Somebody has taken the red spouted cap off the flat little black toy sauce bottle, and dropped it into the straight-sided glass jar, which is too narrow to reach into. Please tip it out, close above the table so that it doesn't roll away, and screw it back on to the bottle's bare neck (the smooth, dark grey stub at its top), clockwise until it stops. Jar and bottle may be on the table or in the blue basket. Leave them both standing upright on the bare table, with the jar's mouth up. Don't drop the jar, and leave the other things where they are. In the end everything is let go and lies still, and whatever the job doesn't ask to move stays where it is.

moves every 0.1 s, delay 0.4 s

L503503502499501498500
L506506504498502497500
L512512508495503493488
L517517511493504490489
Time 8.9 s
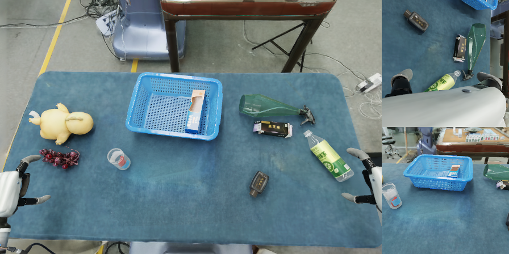C567 R603652278472582550501448586104e614583197 L392656278527581552486450586100e376586200

L521520513492506489493
L522522514492506488500
L522523514491506488500
L523522515491506488500
L523522515492506488500
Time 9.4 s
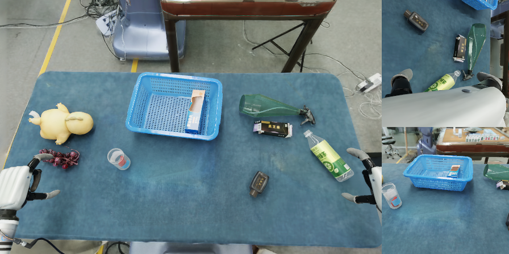C567 R603652278472582550501448586104e614583197 L398661281540581544485459590090e377587204

L523523514492507488500
L523523514491507488500
L522524514491507489500
L522523513492506490500
L519521511493506491500
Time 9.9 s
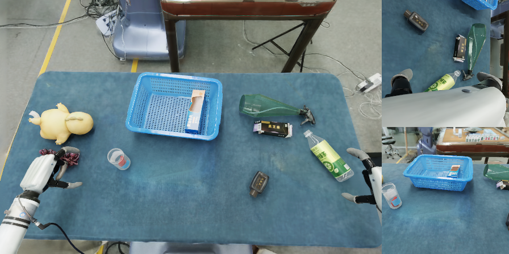C567 R603652278472582550501448586104e614583197 L410672289563573527486476596088e379591213

L515516508495505493500
L511513506496504496500
L510511505496503495500
L508510505497503496500
L507509503498502498500
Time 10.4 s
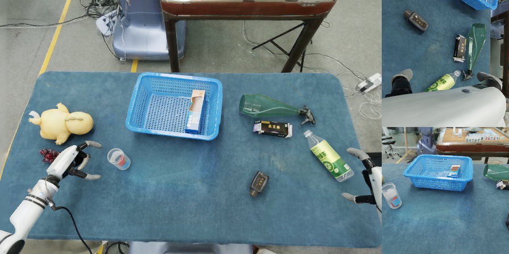C567 R603652278472582550501448586104e614583197 L420682296579560511493491599088e384599222

L506507503498502498500
L505505502498501498500
L504505502499501499500
L505505502498501497500
L505506502498502497500
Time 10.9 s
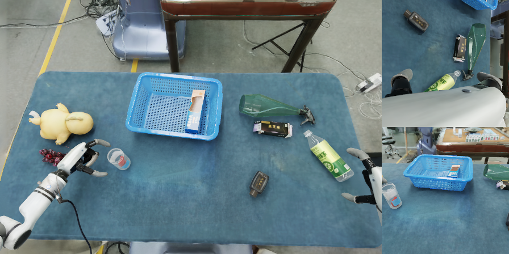C567 R603652278472582550501448586104e614583197 L424686299584554504497497600088e388604226

L504504501
L502502500
hold
hold
hold
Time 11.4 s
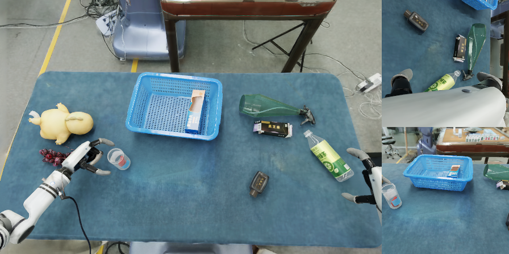C567 R603652278472582550501448586104e614583197 L426688300587550501498500600088e390607228

L502503498
L504505498
L505506498
L504505499
L504504499500500500495
L504504500500500500495
L504504500
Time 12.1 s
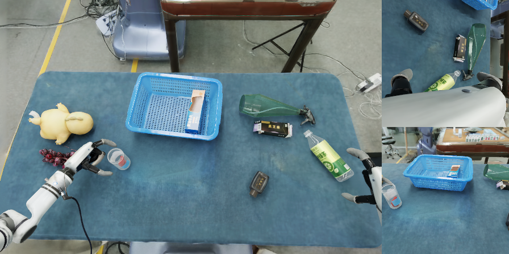C567 R603652278472582550501448586104e614583197 L428690299587550500499500600088e391609228

L505504500
L506504500
L506504500
L506504500
L506504500
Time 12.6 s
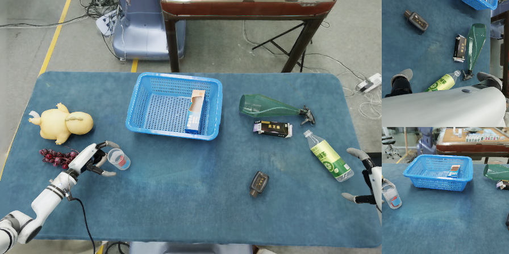C567 R603652278472582550501448586104e614583197 L430692299587550500500500600083e392611228

L505502500
L503501501500499500460
L501500501500499500460
L500500500500500500477
L500500500500500500482
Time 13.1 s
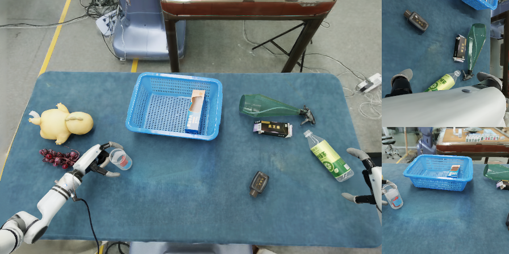C567 R603652278472582550501448586104e614583197 L433694299587550500500500600083e393612229

L499500500500500500482
L500500500500500500482
hold
hold
hold
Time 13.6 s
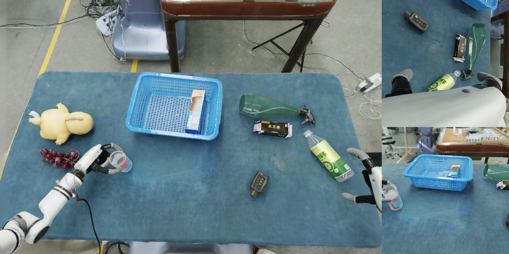C567 R603652278472582550501448586104e614583197 L433694299587550501499500600053e392612229

hold
L500495500
L500490499501501501490
L502485499504504504490
L504483498507507506490
L508487496509510508490
L509493494511511510490
L509496492511512510490
L509496492510513510490
L508497492511513511490
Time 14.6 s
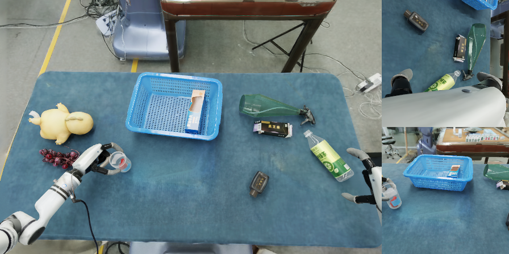C567 R603652278472582550501448586104e614583197 L435690297582557497507494600053e391607229

L508497492511512511490
L508498491510512510490
L508497492510513510490
L507498492511513511490
L506498492511512511490
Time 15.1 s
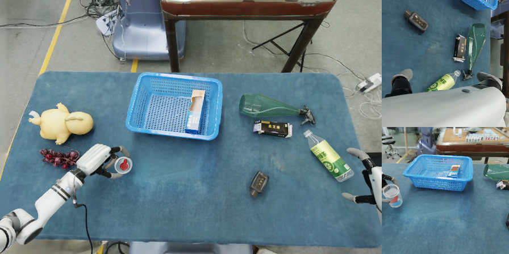C567 R603652278472582550501448586104e614583197 L439689293567574493532480593053e391606230

L507499491510512510490
L507499491510513510490
L506500491511513510490
L505500491511512511490
L505500491510512511490
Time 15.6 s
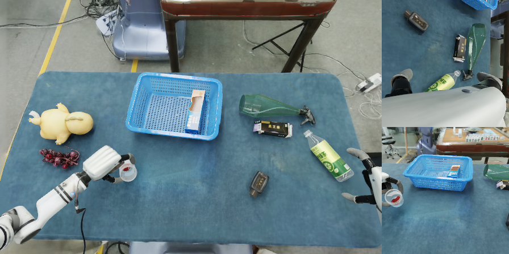C567 R603652278472582550501448586104e614583197 L443689289548587495556473578053e391603232

L505500491509512510490
L503501492510513511490
L503502491510513511490
L503502492510512511490
L503502492510512511490
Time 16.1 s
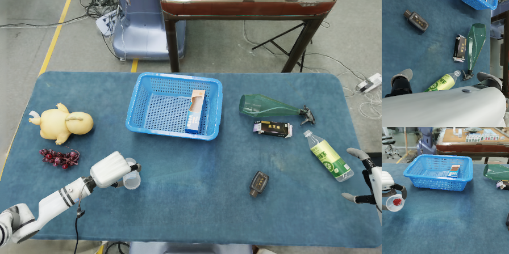C567 R603652278472582550501448586104e614583197 L445690284529596504578475558053e391600233

L502502492510512511490
L502502493510513511490
L501502493510512511490
L501502494511512510490
L501506494512509508490
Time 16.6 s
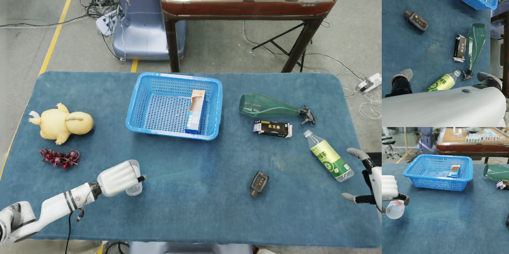C567 R603652278472582550501448586104e614583197 L447691280510598518593484534053e392596235

L501509496514506507490
L501513496514502504490
L502513498513500501490
L501510499510499500490
L501507500513500500490
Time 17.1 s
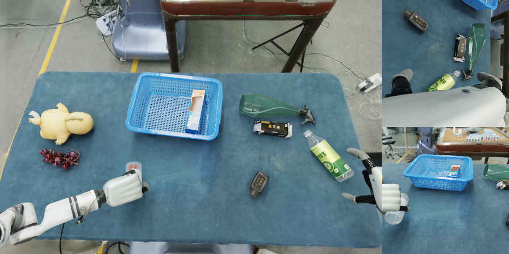C567 R603652278472582550501448586104e614583197 L447693278496592538599499513053e392595235

L501506500515500500490
L502506498510499499490
L502501498512499500490
L501497499516500501490
L501497496515500500490
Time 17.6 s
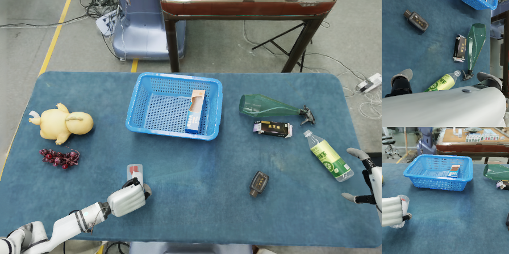C567 R603652278472582550501448586104e614583197 L447699277493579560599501511053e389606227

L501496498515500500490
L501497498514500500490
L501497498513500500490
L501497498509499500490
L502497499506499499490
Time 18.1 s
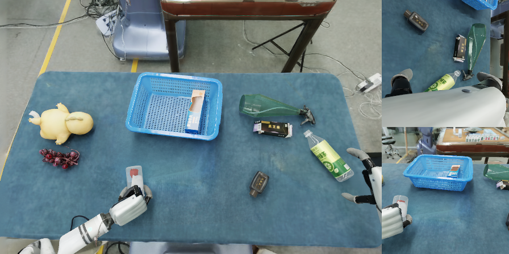C567 R603652278472582550501448586104e614583197 L447699276491561578599501511053e389617219

L501498500
hold
hold
hold
hold
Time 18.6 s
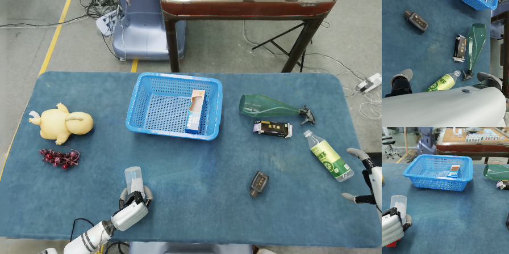C567 R603652278472582550501448586104e614583197 L448698275490547587599500511053e392624213

hold
hold
hold
hold
hold
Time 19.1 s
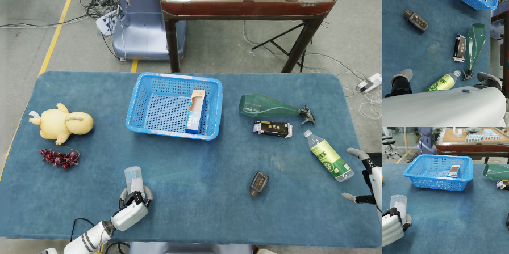C567 R603652278472582550501448586104e614583197 L448698275490547588599500511053e392625213

hold
hold
hold
hold
hold
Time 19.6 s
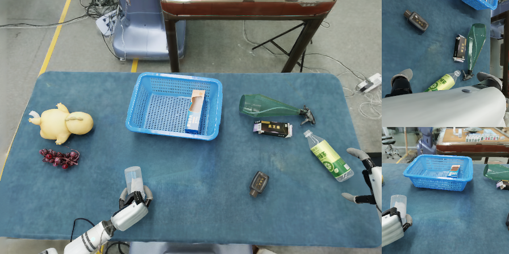C567 R603652278472582550501448586104e614583197 L448698275490547588599500511053e392625213

L500495501497500500490
L500489502495500500490
L497481506491500498490
L496477508487499497490
L494482509488496494490
L494489508488494491490
L493496507488494489490
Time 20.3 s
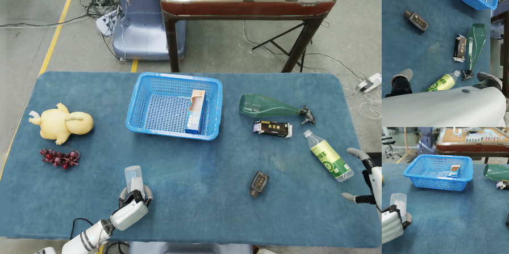C567 R603652278472582550501448586104e614583197 L448695276491552585599499511053e390620215

L492496508489493488490
L491498507489493489490
L491499507489493489490
L491499508489492489490
L491499507489492489490
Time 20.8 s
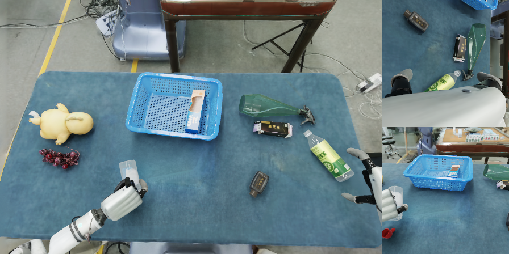C567 R603652278472582550501448586104e614583197 L446689279495572570596485522053e386610219

L492498507489493489490
L491497508489493488490
L491497509490492488490
L491498509490492489490
L492499508489492489490
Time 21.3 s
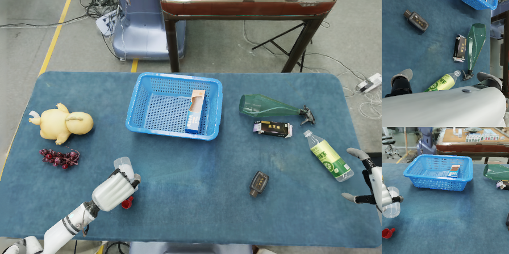C567 R603652278472582550501448586104e614583197 L442689282505585553587470539053e386609220

L491498508489493489490
R496504500500498498490 L491498508489493489490
R493508500500497496490 L490499508489492489490
R484517500499493491483 L491499508489492489490
R477523501498490488487 L491499508489492489490
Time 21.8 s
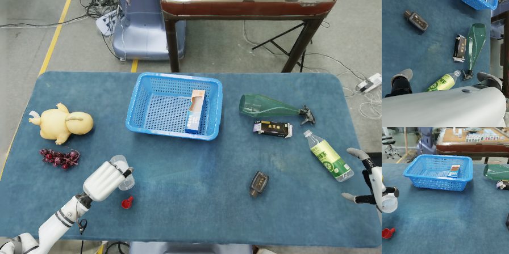C567 R603652278472582550501448586104e614583197 L439688285521591536572461558053e386609220

R473526501498489487491 L491498508489493489490
R474527501498490487500 L491499508489493490490
R482518500499493492500 L493500506494495494490
R481517500499493492500 L493500505494495494490
R478523501499491488500 L494499505490494490490
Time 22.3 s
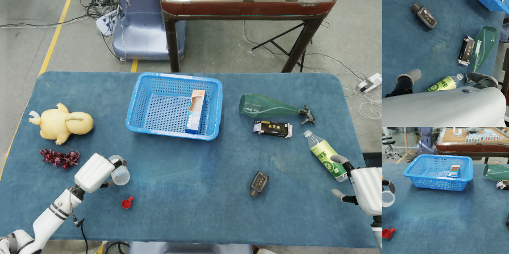C567 R597660278480586546484450585081e614588199 L435687288539590521553460575053e386607221

R481518500498492493500 L494500505493496494490
R482518500498492492500 L493500505494496494490
R479523501499491487500 L493500505490494490490
R481518500498493492500 L493501505493495494490
R482518500498493492500 L494500504493495494490
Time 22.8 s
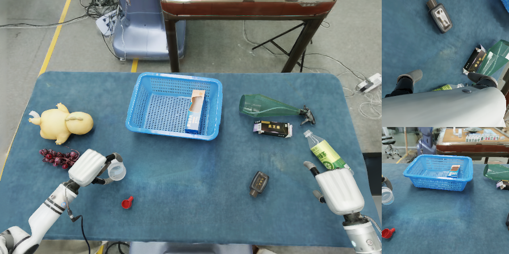C567 R586670278491590543462457582078e613595203 L433686290552585512539465585053e386606222

R479522501499491487500 L493499505490494491490
R480518499498492492500 L493500505493496494490
R481518500498492492500 L493501505493495494490
R479523501499491488500 L493500505490494491490
R481518500498493492500 L494501504493496494490
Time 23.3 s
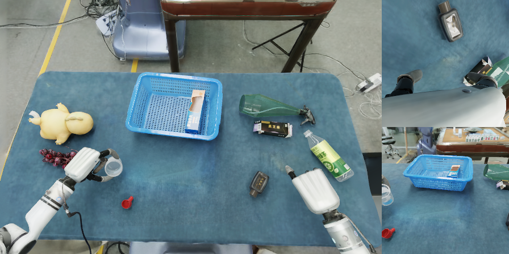C567 R578680278503591541444468577078e612599206 L431686292564576506525472593053e386606223

R482518500498493492500 L493500505494495494490
R479523500499491488500 L493500505490494490490
R481519499498493492500 L494501504493496494490
R484517500498494493500 L494502504494496495490
R484518501499493491500 L495501504492495492490
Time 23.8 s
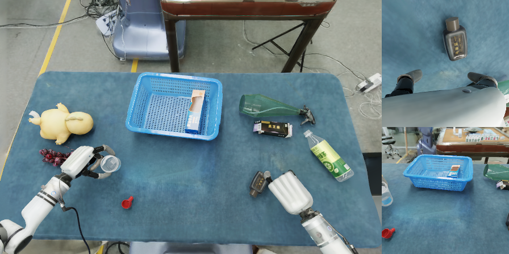C567 R568690278514590540430480568078e610605211 L428686294575567502513482597053e387605224

R483516500498494492500 L495502504493496494490
R488512500499496494500 L496509503494497496490
R490509500499497496500 L497514502495497496490
R493506500499497497500 L498513501497498498490
R497502501 L499511500
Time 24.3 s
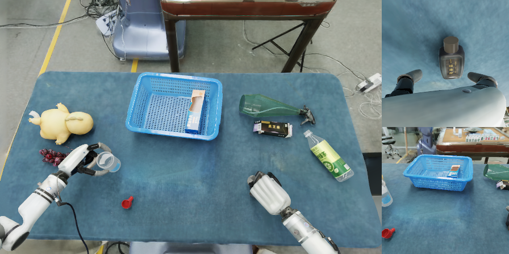C567 R560699277524588542419495558078e607610216 L426685296584554501503494600053e388605226

L499509500
L499509499
L499508499
L499508499
L500505500
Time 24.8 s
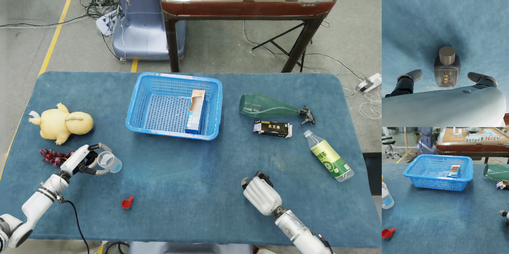C567 R556702277528587542416500555078e606611218 L425690297586550501499500600053e390610226

L500504500
L499505500
L499503499
L499502499
hold
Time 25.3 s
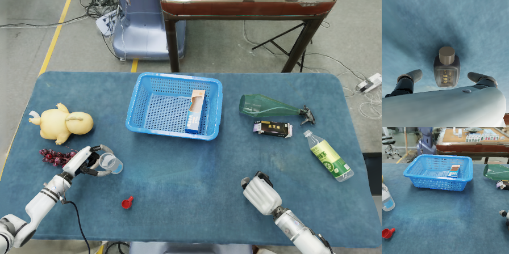C567 R556702277527587542416500555078e606611218 L425693297586550501499500600053e391613226

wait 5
R500503501
R500505503
R500506504
R500506504
R500503503
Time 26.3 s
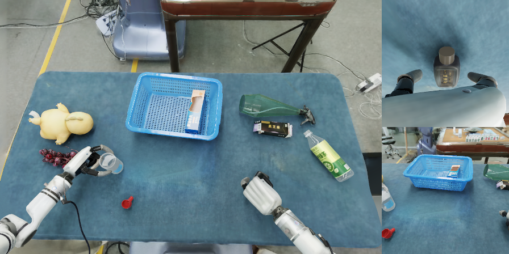C567 R556703277527587542416500555078e605612218 L425694297587550501499499600053e392614226

R500503503
R501505503
R501506503
R501503502
R500501501501499500460
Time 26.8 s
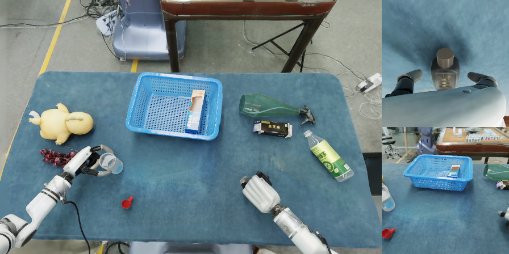C567 R557705279528587542416500555078e604614219 L424694297587550501499499600053e392614226

R500500501501499500460
R500500500500500500463
R500499500500500500468
R500499500500500500468
R500500500500500500468
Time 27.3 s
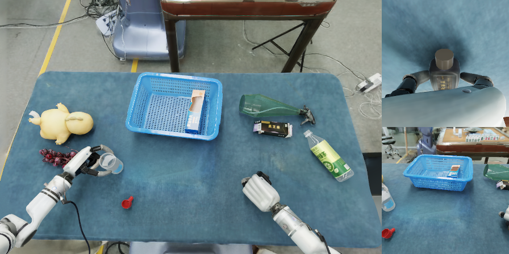C567 R557707280527586542416500554049e603615219 L424694297587550501499499600053e392614226

hold
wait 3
L500501500499500500532
L500501500499500500532
L500500500500500500520
L501497501501500499506
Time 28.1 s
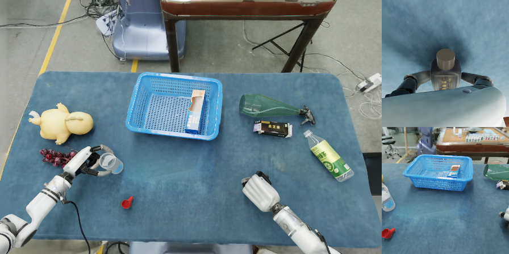C567 R557707280527587542416500554047e603615219 L424694297587550501499499600053e392614226

L501498501
hold
hold
R499495500499500501490 L497492501
R497490499499501502490 L493485501
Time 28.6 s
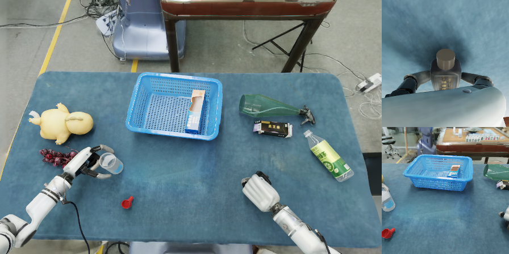C567 R557707280527587542416500554047e603615219 L424695297586550501499500600074e392614226

R493487498498502504490 L486475501
R489486497496503507490 L484469501
R489487497495504507490 L483469501
R483486496494505510490 L485469499501501503496
R476485494492506513490 L485468496502502505500
R484490496495504508490 L490478498502501503500
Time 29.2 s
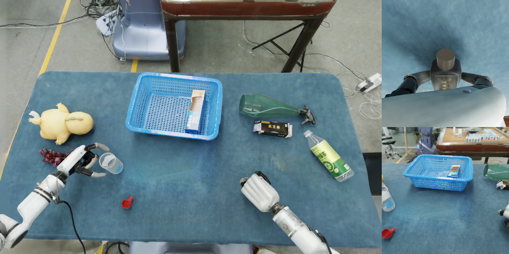C567 R554703279523589539417497556047e604612219 L421687297587549501499500600074e389608226

R484491496494505509490 L498490494505502508490
R478490493491507513490 L504495489507504513490
R473487493491507515490 L507494487508503513485
R473489493490507515490 L508497487509503514489
R472490493490507515490 L510500485508503514493
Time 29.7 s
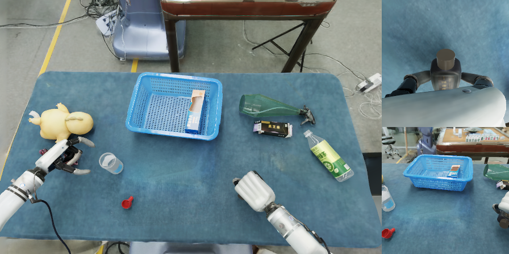C567 R545697276510596527423491563047e606609220 L415674296583555501501497600072e384594225

R471491492491507516490 L509500486508504514500
R471492492491508516490 L510501486509504514500
R473494492490508515490 L510502486509504515500
R472495492490508516490 L511503485508503514500
R473496492490508515490 L510504486509503514500
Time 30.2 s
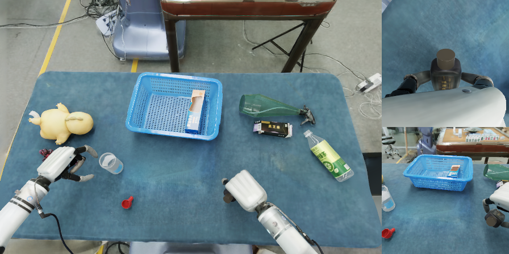C567 R531692272487599510435484574047e605610220 L419674289564576505513483598052e382588220

R472497492490508515490 L510506486509504513500
R472497492490508516490 L512507485508504513500
R472499492491507516490 L511509485509504514500
R473501493491507515490 L512510484508504514500
R473503493490508514490 L512512483508504514500
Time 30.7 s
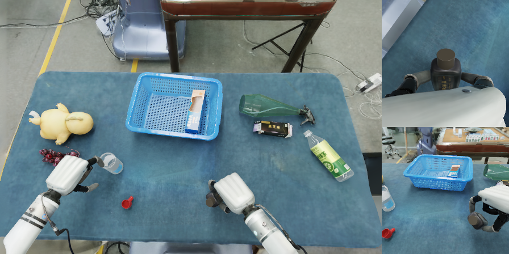C567 R516689267461592495450483585047e602617219 L424676282539591515527473592051e380589216

R473503492490508515490 L512512484508504514500
R473504492490508516490 L512513484508504514500
R473506492491507515490 L512513484509504514500
R473508492491507514490 L512516483509504514500
R474510492491507513490 L512517484508504514500
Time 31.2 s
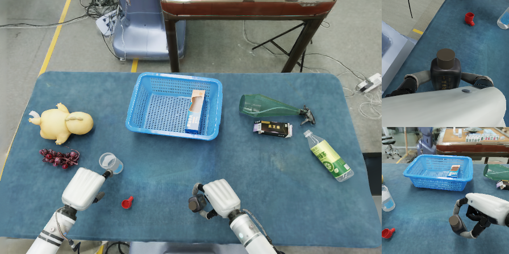C567 R501689262436576486466488593047e597627216 L429681275513595528544469584051e380599212

R480515493493505510490 L512518484508505515500
R486519495496503507490 L511518484509505515500
R495518498498501503490 L511519484509504514500
R499513498 L510518486507503512500
R501508500 L508514490505503509500
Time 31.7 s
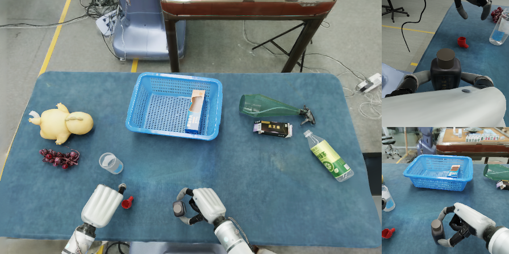C567 R487692258417554485480498598047e588638210 L434688268488589543560472575051e383613207

R499503499 L506511492504502507500
L504509493504502507500
L505508493503502506500
L503507495503502505500
Re499499506 L503506495503501504500
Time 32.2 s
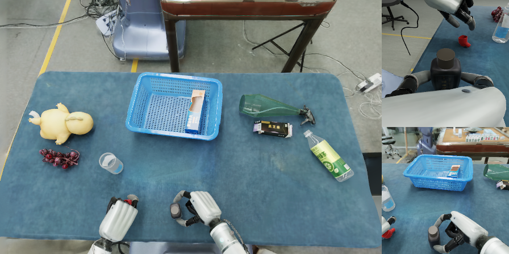C567 R485699257415550484482500598047e584641208 L439696263472578555570477568051e390626201

Re499499507 L502504496502501503500
L503505496501501503500
L502505496502501504500
L503505496502501503500
L502503498
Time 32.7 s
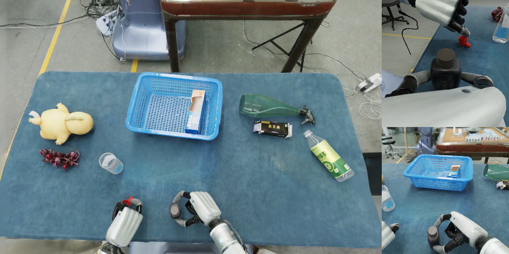C567 R485699257415550484482500598047e584641209 L441699260466572560574481565051e393631199

hold
hold
hold
hold
R500503500 L499503500
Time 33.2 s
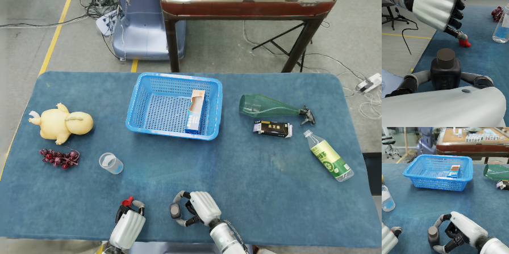C567 R485699257415550484482500598047e584641210 L441701259464569563575482563051e396633197

R500505501 L498505502
R500505500499500499490 L498505502499501500500
R499503500 L498505503
R498502500 L496506504
R498502501 L496506505
R499502500 L498505505
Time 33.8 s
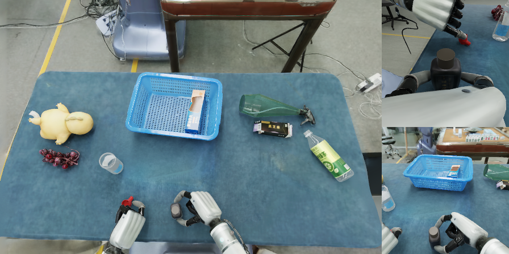C567 R485700257415550484482501598047e584641210 L441702259464569563576483563051e396633198

L498505504
R499501500 L498504504
R499502500e498499506 L498504505
Re499499506 L498503503500500500460
L499501501500500500460
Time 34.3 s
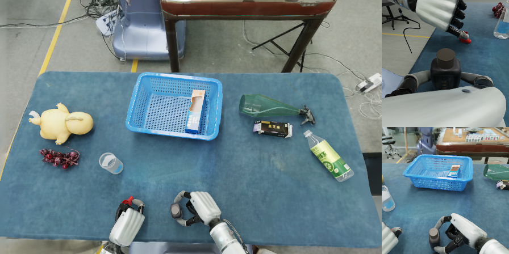C567 R485702257415550484482501598047e583642210 L440705261464569562576483562051e397634199

L500500501500500500487
L500500501500500500487
L500500501500500500487
hold
hold
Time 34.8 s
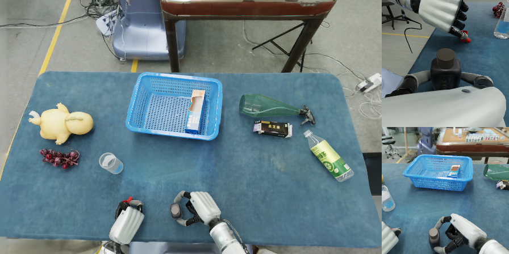C567 R485702257415550484482501598047e582641211 L439706262464569562576483562025e397634199

hold
hold
R500502500
R500503500
R500503500
R500504499
R500500500
R500500500500500500490
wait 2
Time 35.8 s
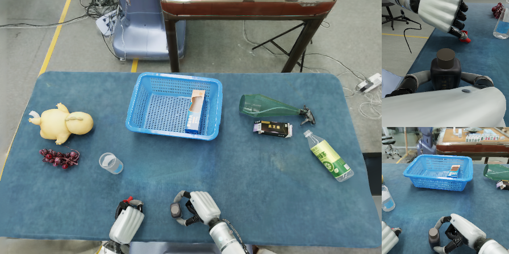C567 R485702257415550485483501598047e582642211 L439706262464569563576483562025e397634199

hold
hold
L500498500498500497490
L500496500495499494490
L499494500492498491490
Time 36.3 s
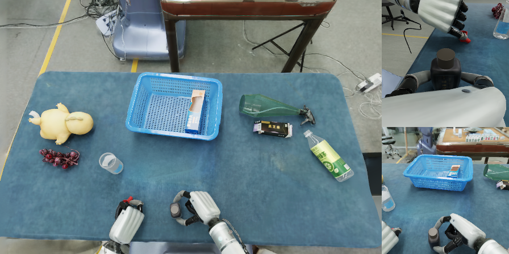C567 R484702257415550484482501598047e582642211 L439706262464569563576483562025e397634200

L499494500490497488490
L498496501489497487490
L498498501488497487490
L498498501488497487490
L498498500489497487490
L498498501489497487490
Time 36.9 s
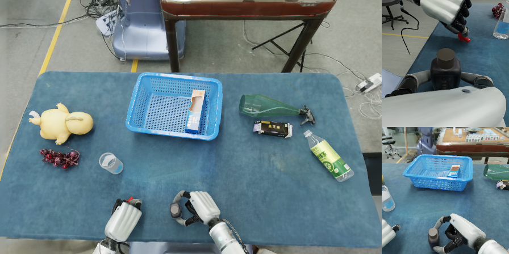C567 R484702257415550484482500598047e582642211 L440705262475582552571479567025e393629202

L498499501488497487490
L498499501489497488490
L498499501489497488490
L498500501489497487490
L497501501489497487490
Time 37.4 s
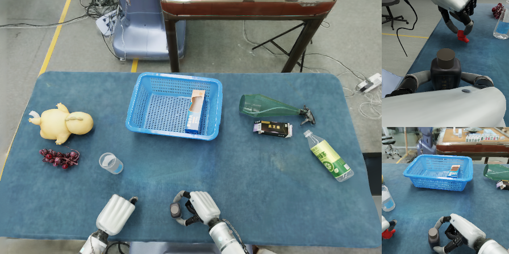C567 R484702257415550484482501598047e582642211 L440704262498595532560476576025e387621207

L496503501489498488490
L496503500489498488490
L497503500489498488490
L497504499489498488490
L497504500489498488490
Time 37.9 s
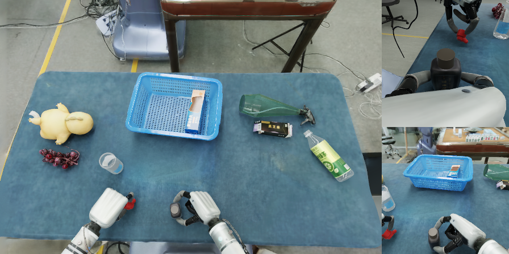C567 R484702257415550484482501598047e582642211 L440704262523597512548478585025e385614212

L496504500489498489490
L497505500489498489490
L497506499489498489490
L499506498492499491490
L499506499495500494490
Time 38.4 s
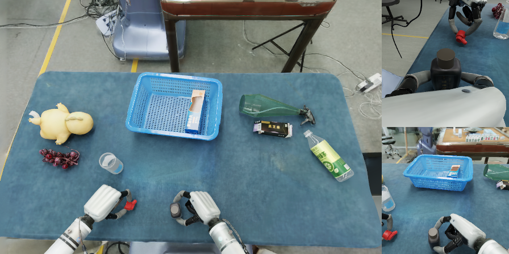C567 R484702257415550484482501598047e582642211 L440705262548588494538485591025e386612217

L500504499498500497523
L500502499500501500523
L500502497499501501513
L500501498500500501505
hold
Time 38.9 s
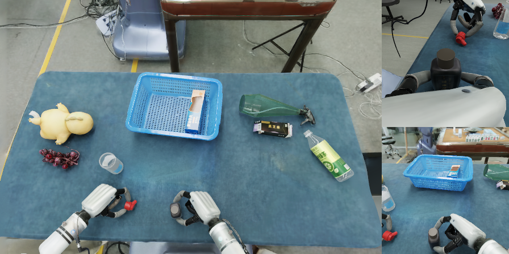C567 R484702257415550484482501598047e582642211 L439707262563576484533492594026e388614219

hold
hold
L500500500500500504500
L500500500501500507500
L501499500502499511500
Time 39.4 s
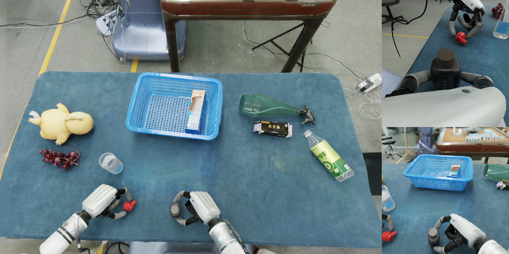C567 R484702257415550484482501598047e582642211 L439708262563576484533493594036e388614219

L501500500503499516500
L502498499502499516500
L502498499501498515500
L502498499503498515500
L503499498504498514500
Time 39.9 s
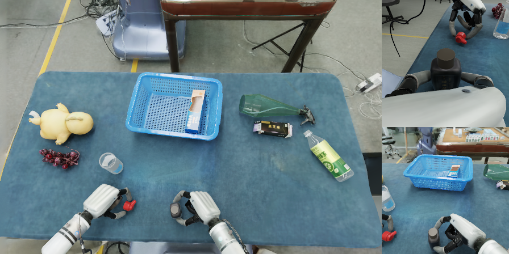C567 R484702257415550484482501598047e582642211 L439708262550586486534495594036e386611219

L504499498505498514500
L505499498505499514500
L505499499505499514500
L504499499506499514500
L506499499506499514500
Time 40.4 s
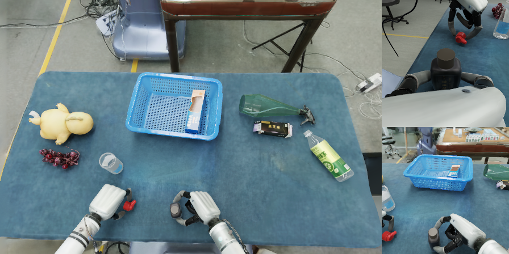C567 R484702257415550484482501598047e582642211 L438708262520598493534499594036e386610219

L505500498506498515500
L505500498506498514500
L504500498506499514500
L502501498505499512500
L503501498503499509500
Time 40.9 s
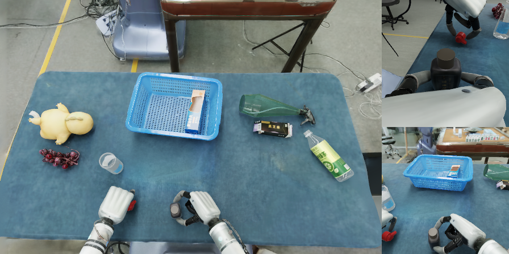C567 R484702257415550484482501598047e582642211 L438708262490599504534500594036e391620219

L502501499501500504468
L502501499500500500468
L500500500500500500485
L500500500500500501485
L500500500500500500485
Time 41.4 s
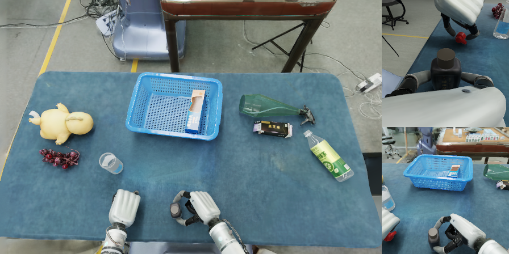C567 R484702257415550484482501598047e582642211 L439707262468594511533500594032e400631217

hold
hold
hold
hold
L501495500
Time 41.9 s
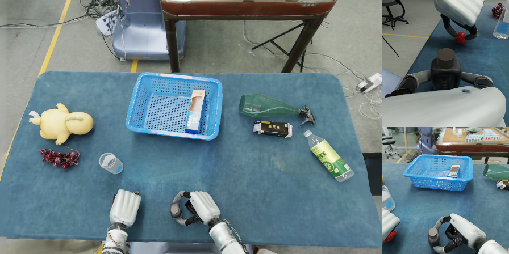C567 R484702257415550484482501598047e582642211 L439708262468594511533500594028e400631217

L502491501500500499490
L506487504500498493490
L509486507499497488490
L514488509499496485490
L515490510499495483490
L516491509499495482490
L515491508499496483490
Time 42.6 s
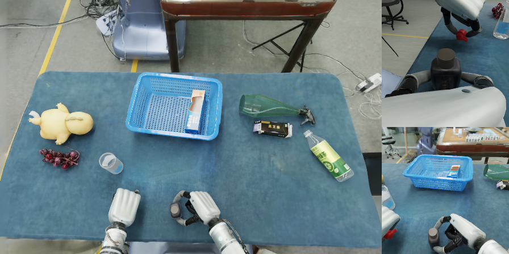C567 R484702257415550484482501598047e582642211 L441704262475596511531498595027e399630218

L516491506499496482490
L515491505499495482490
L515491504499495483490
L516491503499496483490
L516491502499496482490
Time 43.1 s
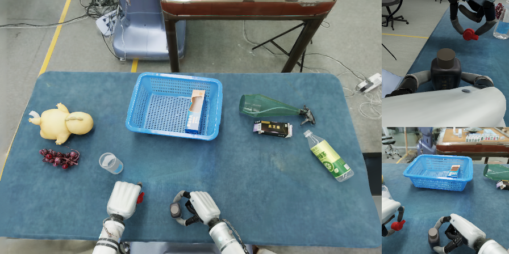C567 R484702257415550484482501598047e582642211 L450699267506599509521490597027e395625217

L515491501499495482490
L514492499499495483490
L515492498499495483490
L517492496499496482490
L517492495499496482490
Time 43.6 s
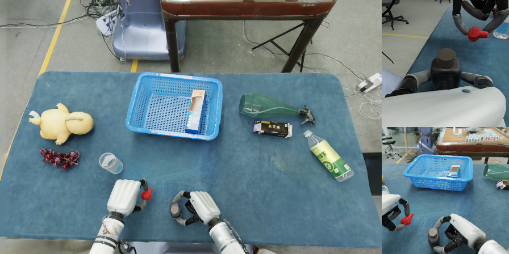C567 R484702257415550484482501598047e582642211 L458694269538592510508486599027e392624214

L516493493498496483490
L517493492498495483490
L517493491499495482490
L517493489499495482490
L516494488499496483490
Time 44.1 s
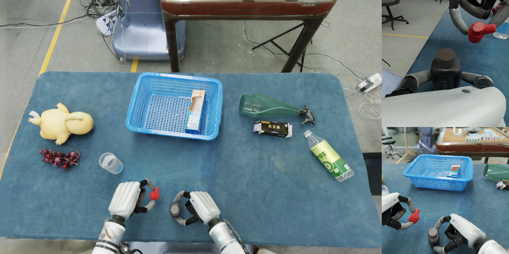C567 R484702257415550484482501598047e582642211 L466689268565575513495487599027e392627208

L517492488499496482490
L515493487499496484490
L513495488499496487490
L510496490499497490490
L506497494499498494490
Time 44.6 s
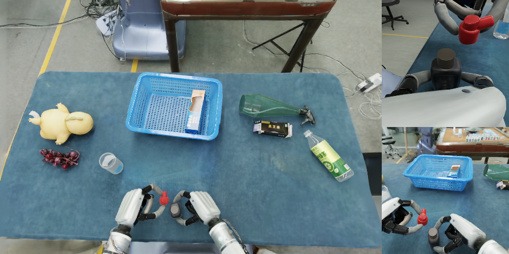C567 R484702257415550484482501598047e582642211 L475685263585549519482492598027e395632201

L505499495500499495490
L506500495500498493490
L507501494499498494490
L507501495499499494490
L504500497500499496490
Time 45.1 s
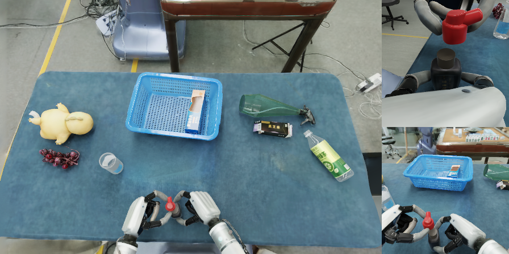C567 R484702257415550484482501598047e582642211 L480683259591533524476497597027e399636196

L502503497
L503505498500499498490
L503504498
L502501499
hold
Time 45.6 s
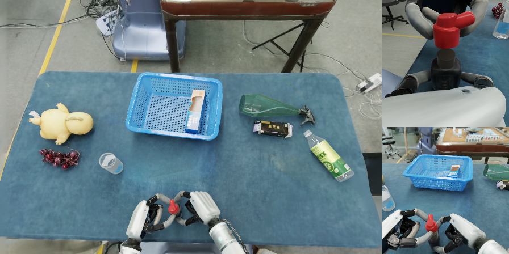C567 R484702257415550484482501598047e582642211 L482683257593525526474500596027e402638195

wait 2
L500502500500500501490
L499505501499500504490
L499506501499500504490
L500505501
L500506500
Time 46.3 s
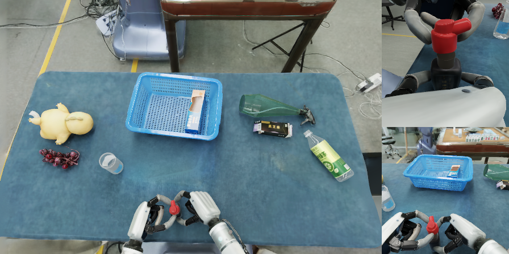C567 R484702257415550484482501598047e582642211 L483684256594524526473500596027e403639194

L500506500
L501506500
L501507500
L502507500
L502507499
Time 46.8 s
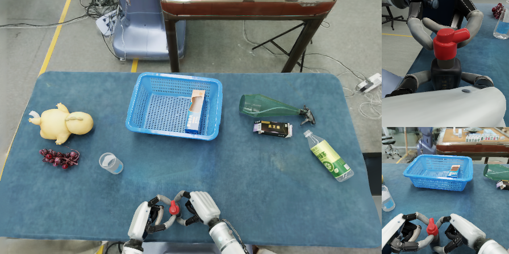C567 R484702257415550484482501598047e582642211 L482687257592527526473500596027e404640194

L502507499
L501507499
L500500500500500500490
hold
hold
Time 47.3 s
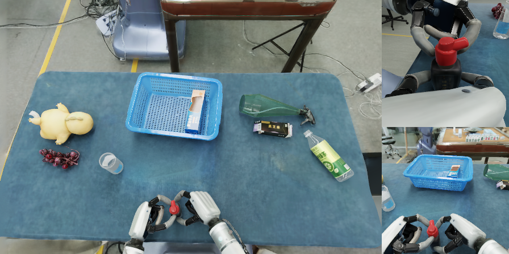C567 R485702258415550485483501598047e582642211 L482690257593527527472499596027e405641194

hold
hold
L500502500500508500490
L500503501500515500490
L500504501501519501490
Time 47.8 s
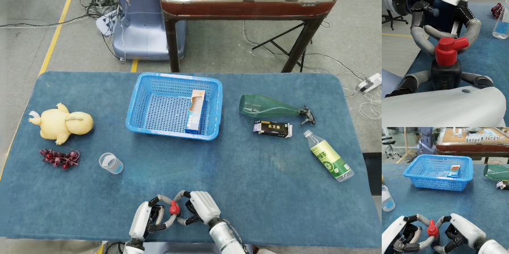C567 R485702258415550485483500599047e582642211 L483690257593526527472499596027e405640195

L501504500501519501490
L501505500500519502490
L500506500500519502490
L500506500500520503490
L500506499500520503490
L500506499500519502490
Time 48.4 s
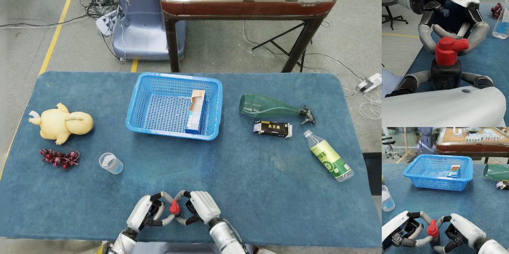C567 R485702258415550485483500599047e582642211 L482690258597524503498498600027e398633207

L500505499501519502490
L501504499501520503490
L501504499502520502490
L500503499502519502490
L501502499501519501490
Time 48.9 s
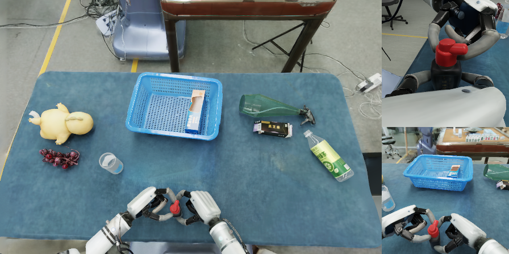C567 R485702258415550485483500599047e582642211 L483691258593524471530499595027e398625224

L501502499501519501490
L502502499502519501490
L502501499502512500490
L502501499502504500490
hold
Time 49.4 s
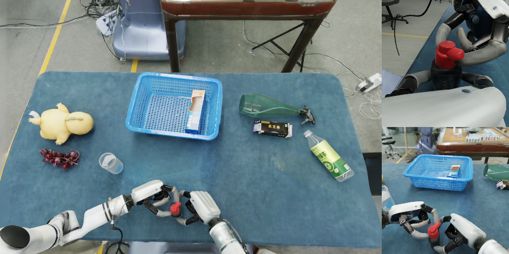C567 R485702258415550485482500598047e582642211 L482691258578525442560499580027e406621236

hold
hold
hold
L501501499499500500526
L500501500499500500526
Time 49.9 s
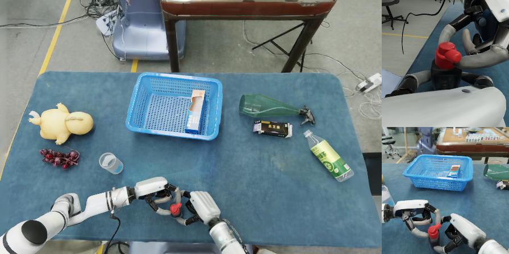C567 R485702258415550485483500598047e582642211 L482692258569527433570498572027e412624238

L500500499499497500517
L500498498500493500506
L500496498499487500505
L500496499498483500500
L500496498497481499500
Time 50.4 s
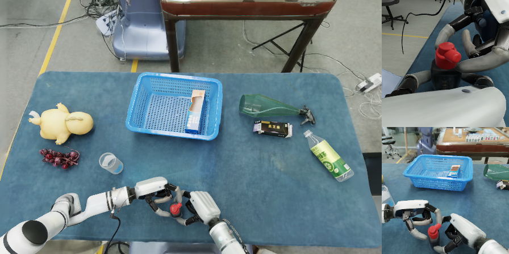C567 R485702258415550485483500598047e582642211 L482692258570527433569499572041e411623238

L499497499498481498500
L499498500498481498500
L500498501498481498500
L501497500498482498500
L502497500498482498500
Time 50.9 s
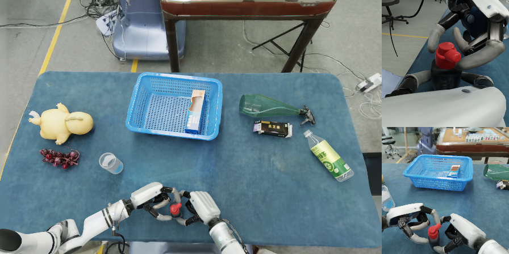C567 R485702257415550485482500598047e582642211 L483691257584528453549499587043e402621232

L501498500499481498500
L501498500499481497500
L501497500499481497500
L501497501499481498500
L502497501500481498500
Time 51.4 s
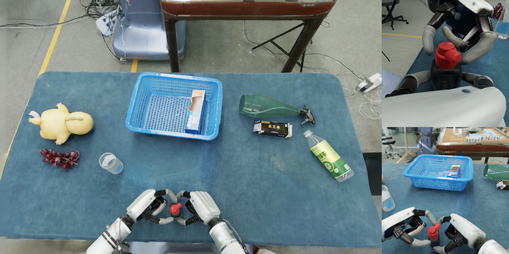C567 R485702257415550485482500598047e582642211 L482692257594527482519500598043e396627218

L501498501500481497500
L501498501500485497500
L501499500500489499500
L500499500500494500500
hold
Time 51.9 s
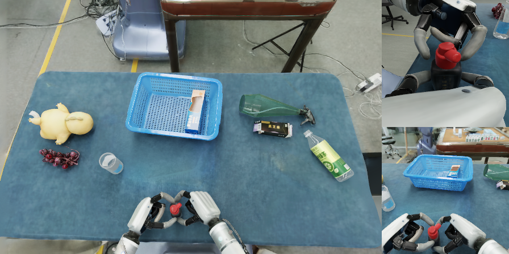C567 R485702257415550485482501598047e582642211 L483691257596526513486499599043e400636202

hold
hold
hold
hold
hold
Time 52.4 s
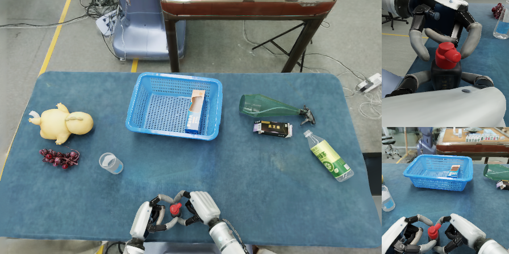C567 R485702257415550485482501598047e582642211 L483691257594524525474500597043e406641195

L500500500500500500462
L500500500500500500462
L500500500500500500485
L500500501500500500485
L500500500500500500485
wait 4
L500500501500507500490
L500500501500515500490
L500501501500519501490
L500501501501519501490
L500501500501518501490
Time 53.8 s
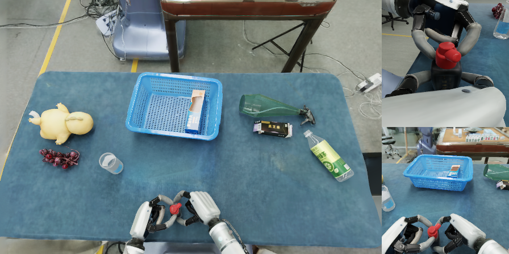C567 R484702257415550484483501598047e582642211 L483691257594524524475500597027e405640196

L500501500501519501490
L499501500501519501490
L499501500501519502490
L499501500501519502490
L500501500502519502490
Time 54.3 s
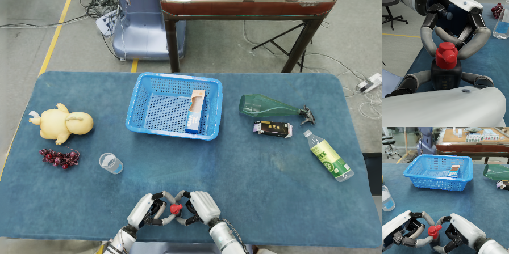C567 R485702258415550485483501598047e582642211 L483691257597523495505501600027e398631211

L500501501502519501490
L500501501501519501490
L500501500502519501490
L500501500502519501490
L500501501502519501490
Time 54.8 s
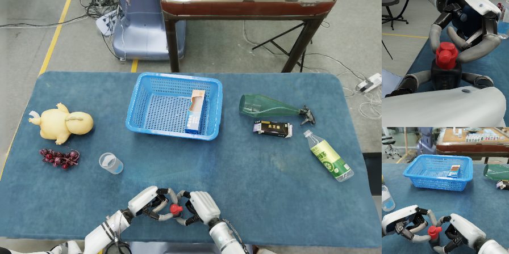C567 R485702257415550485483501598047e582642211 L483691258590523464537501593027e399623227

L500500500500500500490
L500500500500500500490
L499499500497503500490
L499500500501503501490
hold
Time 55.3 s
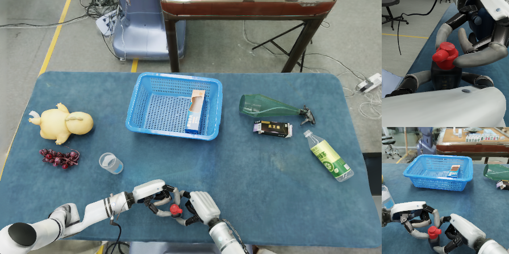C567 R485702257415550485483501598047e582642211 L483691258576524440562500579027e408622237

hold
hold
hold
L500499500500506500490
L500499501500511500490
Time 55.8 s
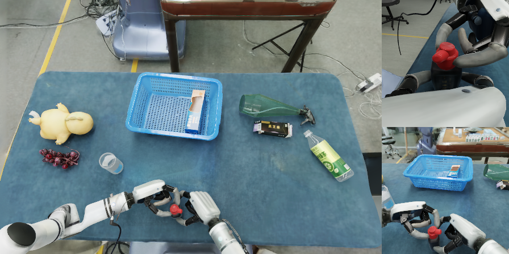C567 R484702257415550484482501598047e582642211 L483691258576523439562501578027e408622237

L501500501502513500490
L501500501502513500490
L500500500501508500490
L500501499502503500490
hold
hold
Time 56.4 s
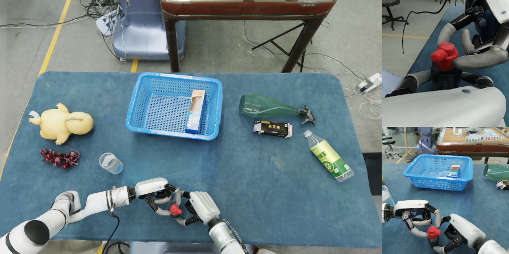C567 R484702257414549485483501598047e582642211 L482691258567522429573502569027e413624238

hold
hold
R500500500500500500533 L500500500500500500532
R500500500500500500533 L499499500500500500532
R506496501500500500521 L496497505500497500520
R511491503500501501505 L493496510500494500506
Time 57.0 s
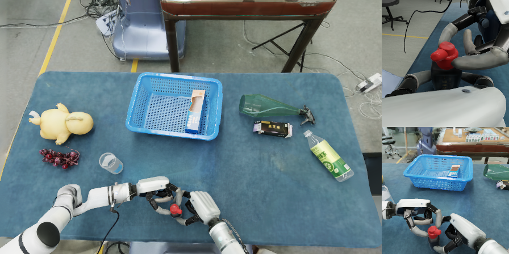C567 R484702258414549485483501598047e582642211 L482691258564523426575501566027e417627237

R521485505 L488491514499489500500
R527479505 L485486514499486500500
R525481505 L486486513499488499500
R528479503 L484480510499486499500
R534473503 L481474507499483500500
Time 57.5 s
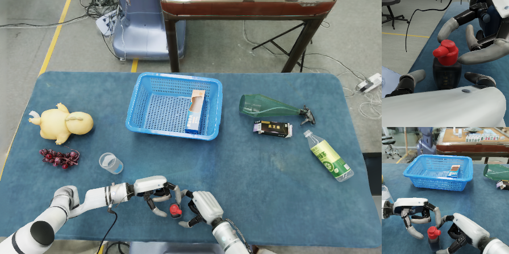C567 R488701257415550484482501598068e585639212 L480690259567523429573500569047e413624238

R530478504 L483476506498485500500
R519484502 L489484504498490500500
R508491500 L495492502499495499500
R502496501 L498497503
R498498501 L500500502
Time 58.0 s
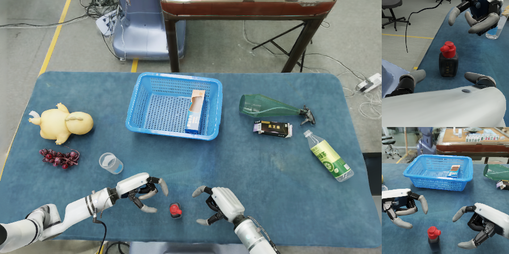C567 R503690259415550484483501598068e598628212 L472680263582524447554500584047e400612237

R498498501 L501500502
R499497501
R499498502
R499498501
hold
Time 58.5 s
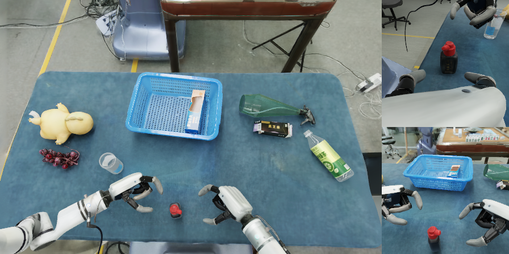C567 R507688259415550484482501598068e601623212 L470677263585523452549500587047e396608235

hold
hold
hold
hold
hold
hold
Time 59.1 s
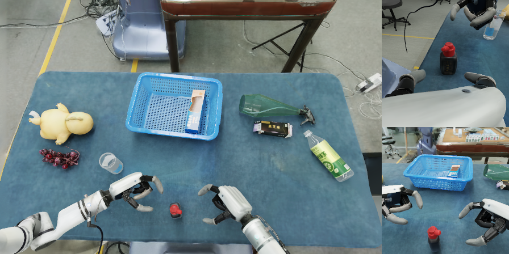C567 R506688260415550485483501598068e601623211 L470677264585523453549500587048e396608235

hold
hold
hold
hold
hold
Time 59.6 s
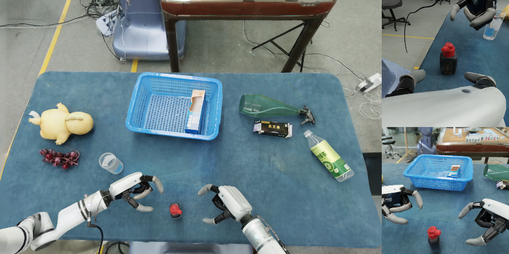C567 R506687260414549485483501599068e601623211 L470677264585523453549500587048e396608235

hold
hold
hold
hold
hold
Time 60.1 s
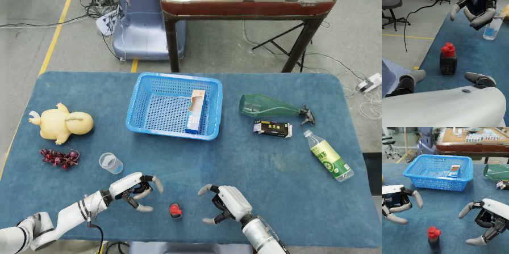C567 R506687260414549485483501599068e601623211 L470677264585523453549500587048e396608235

done
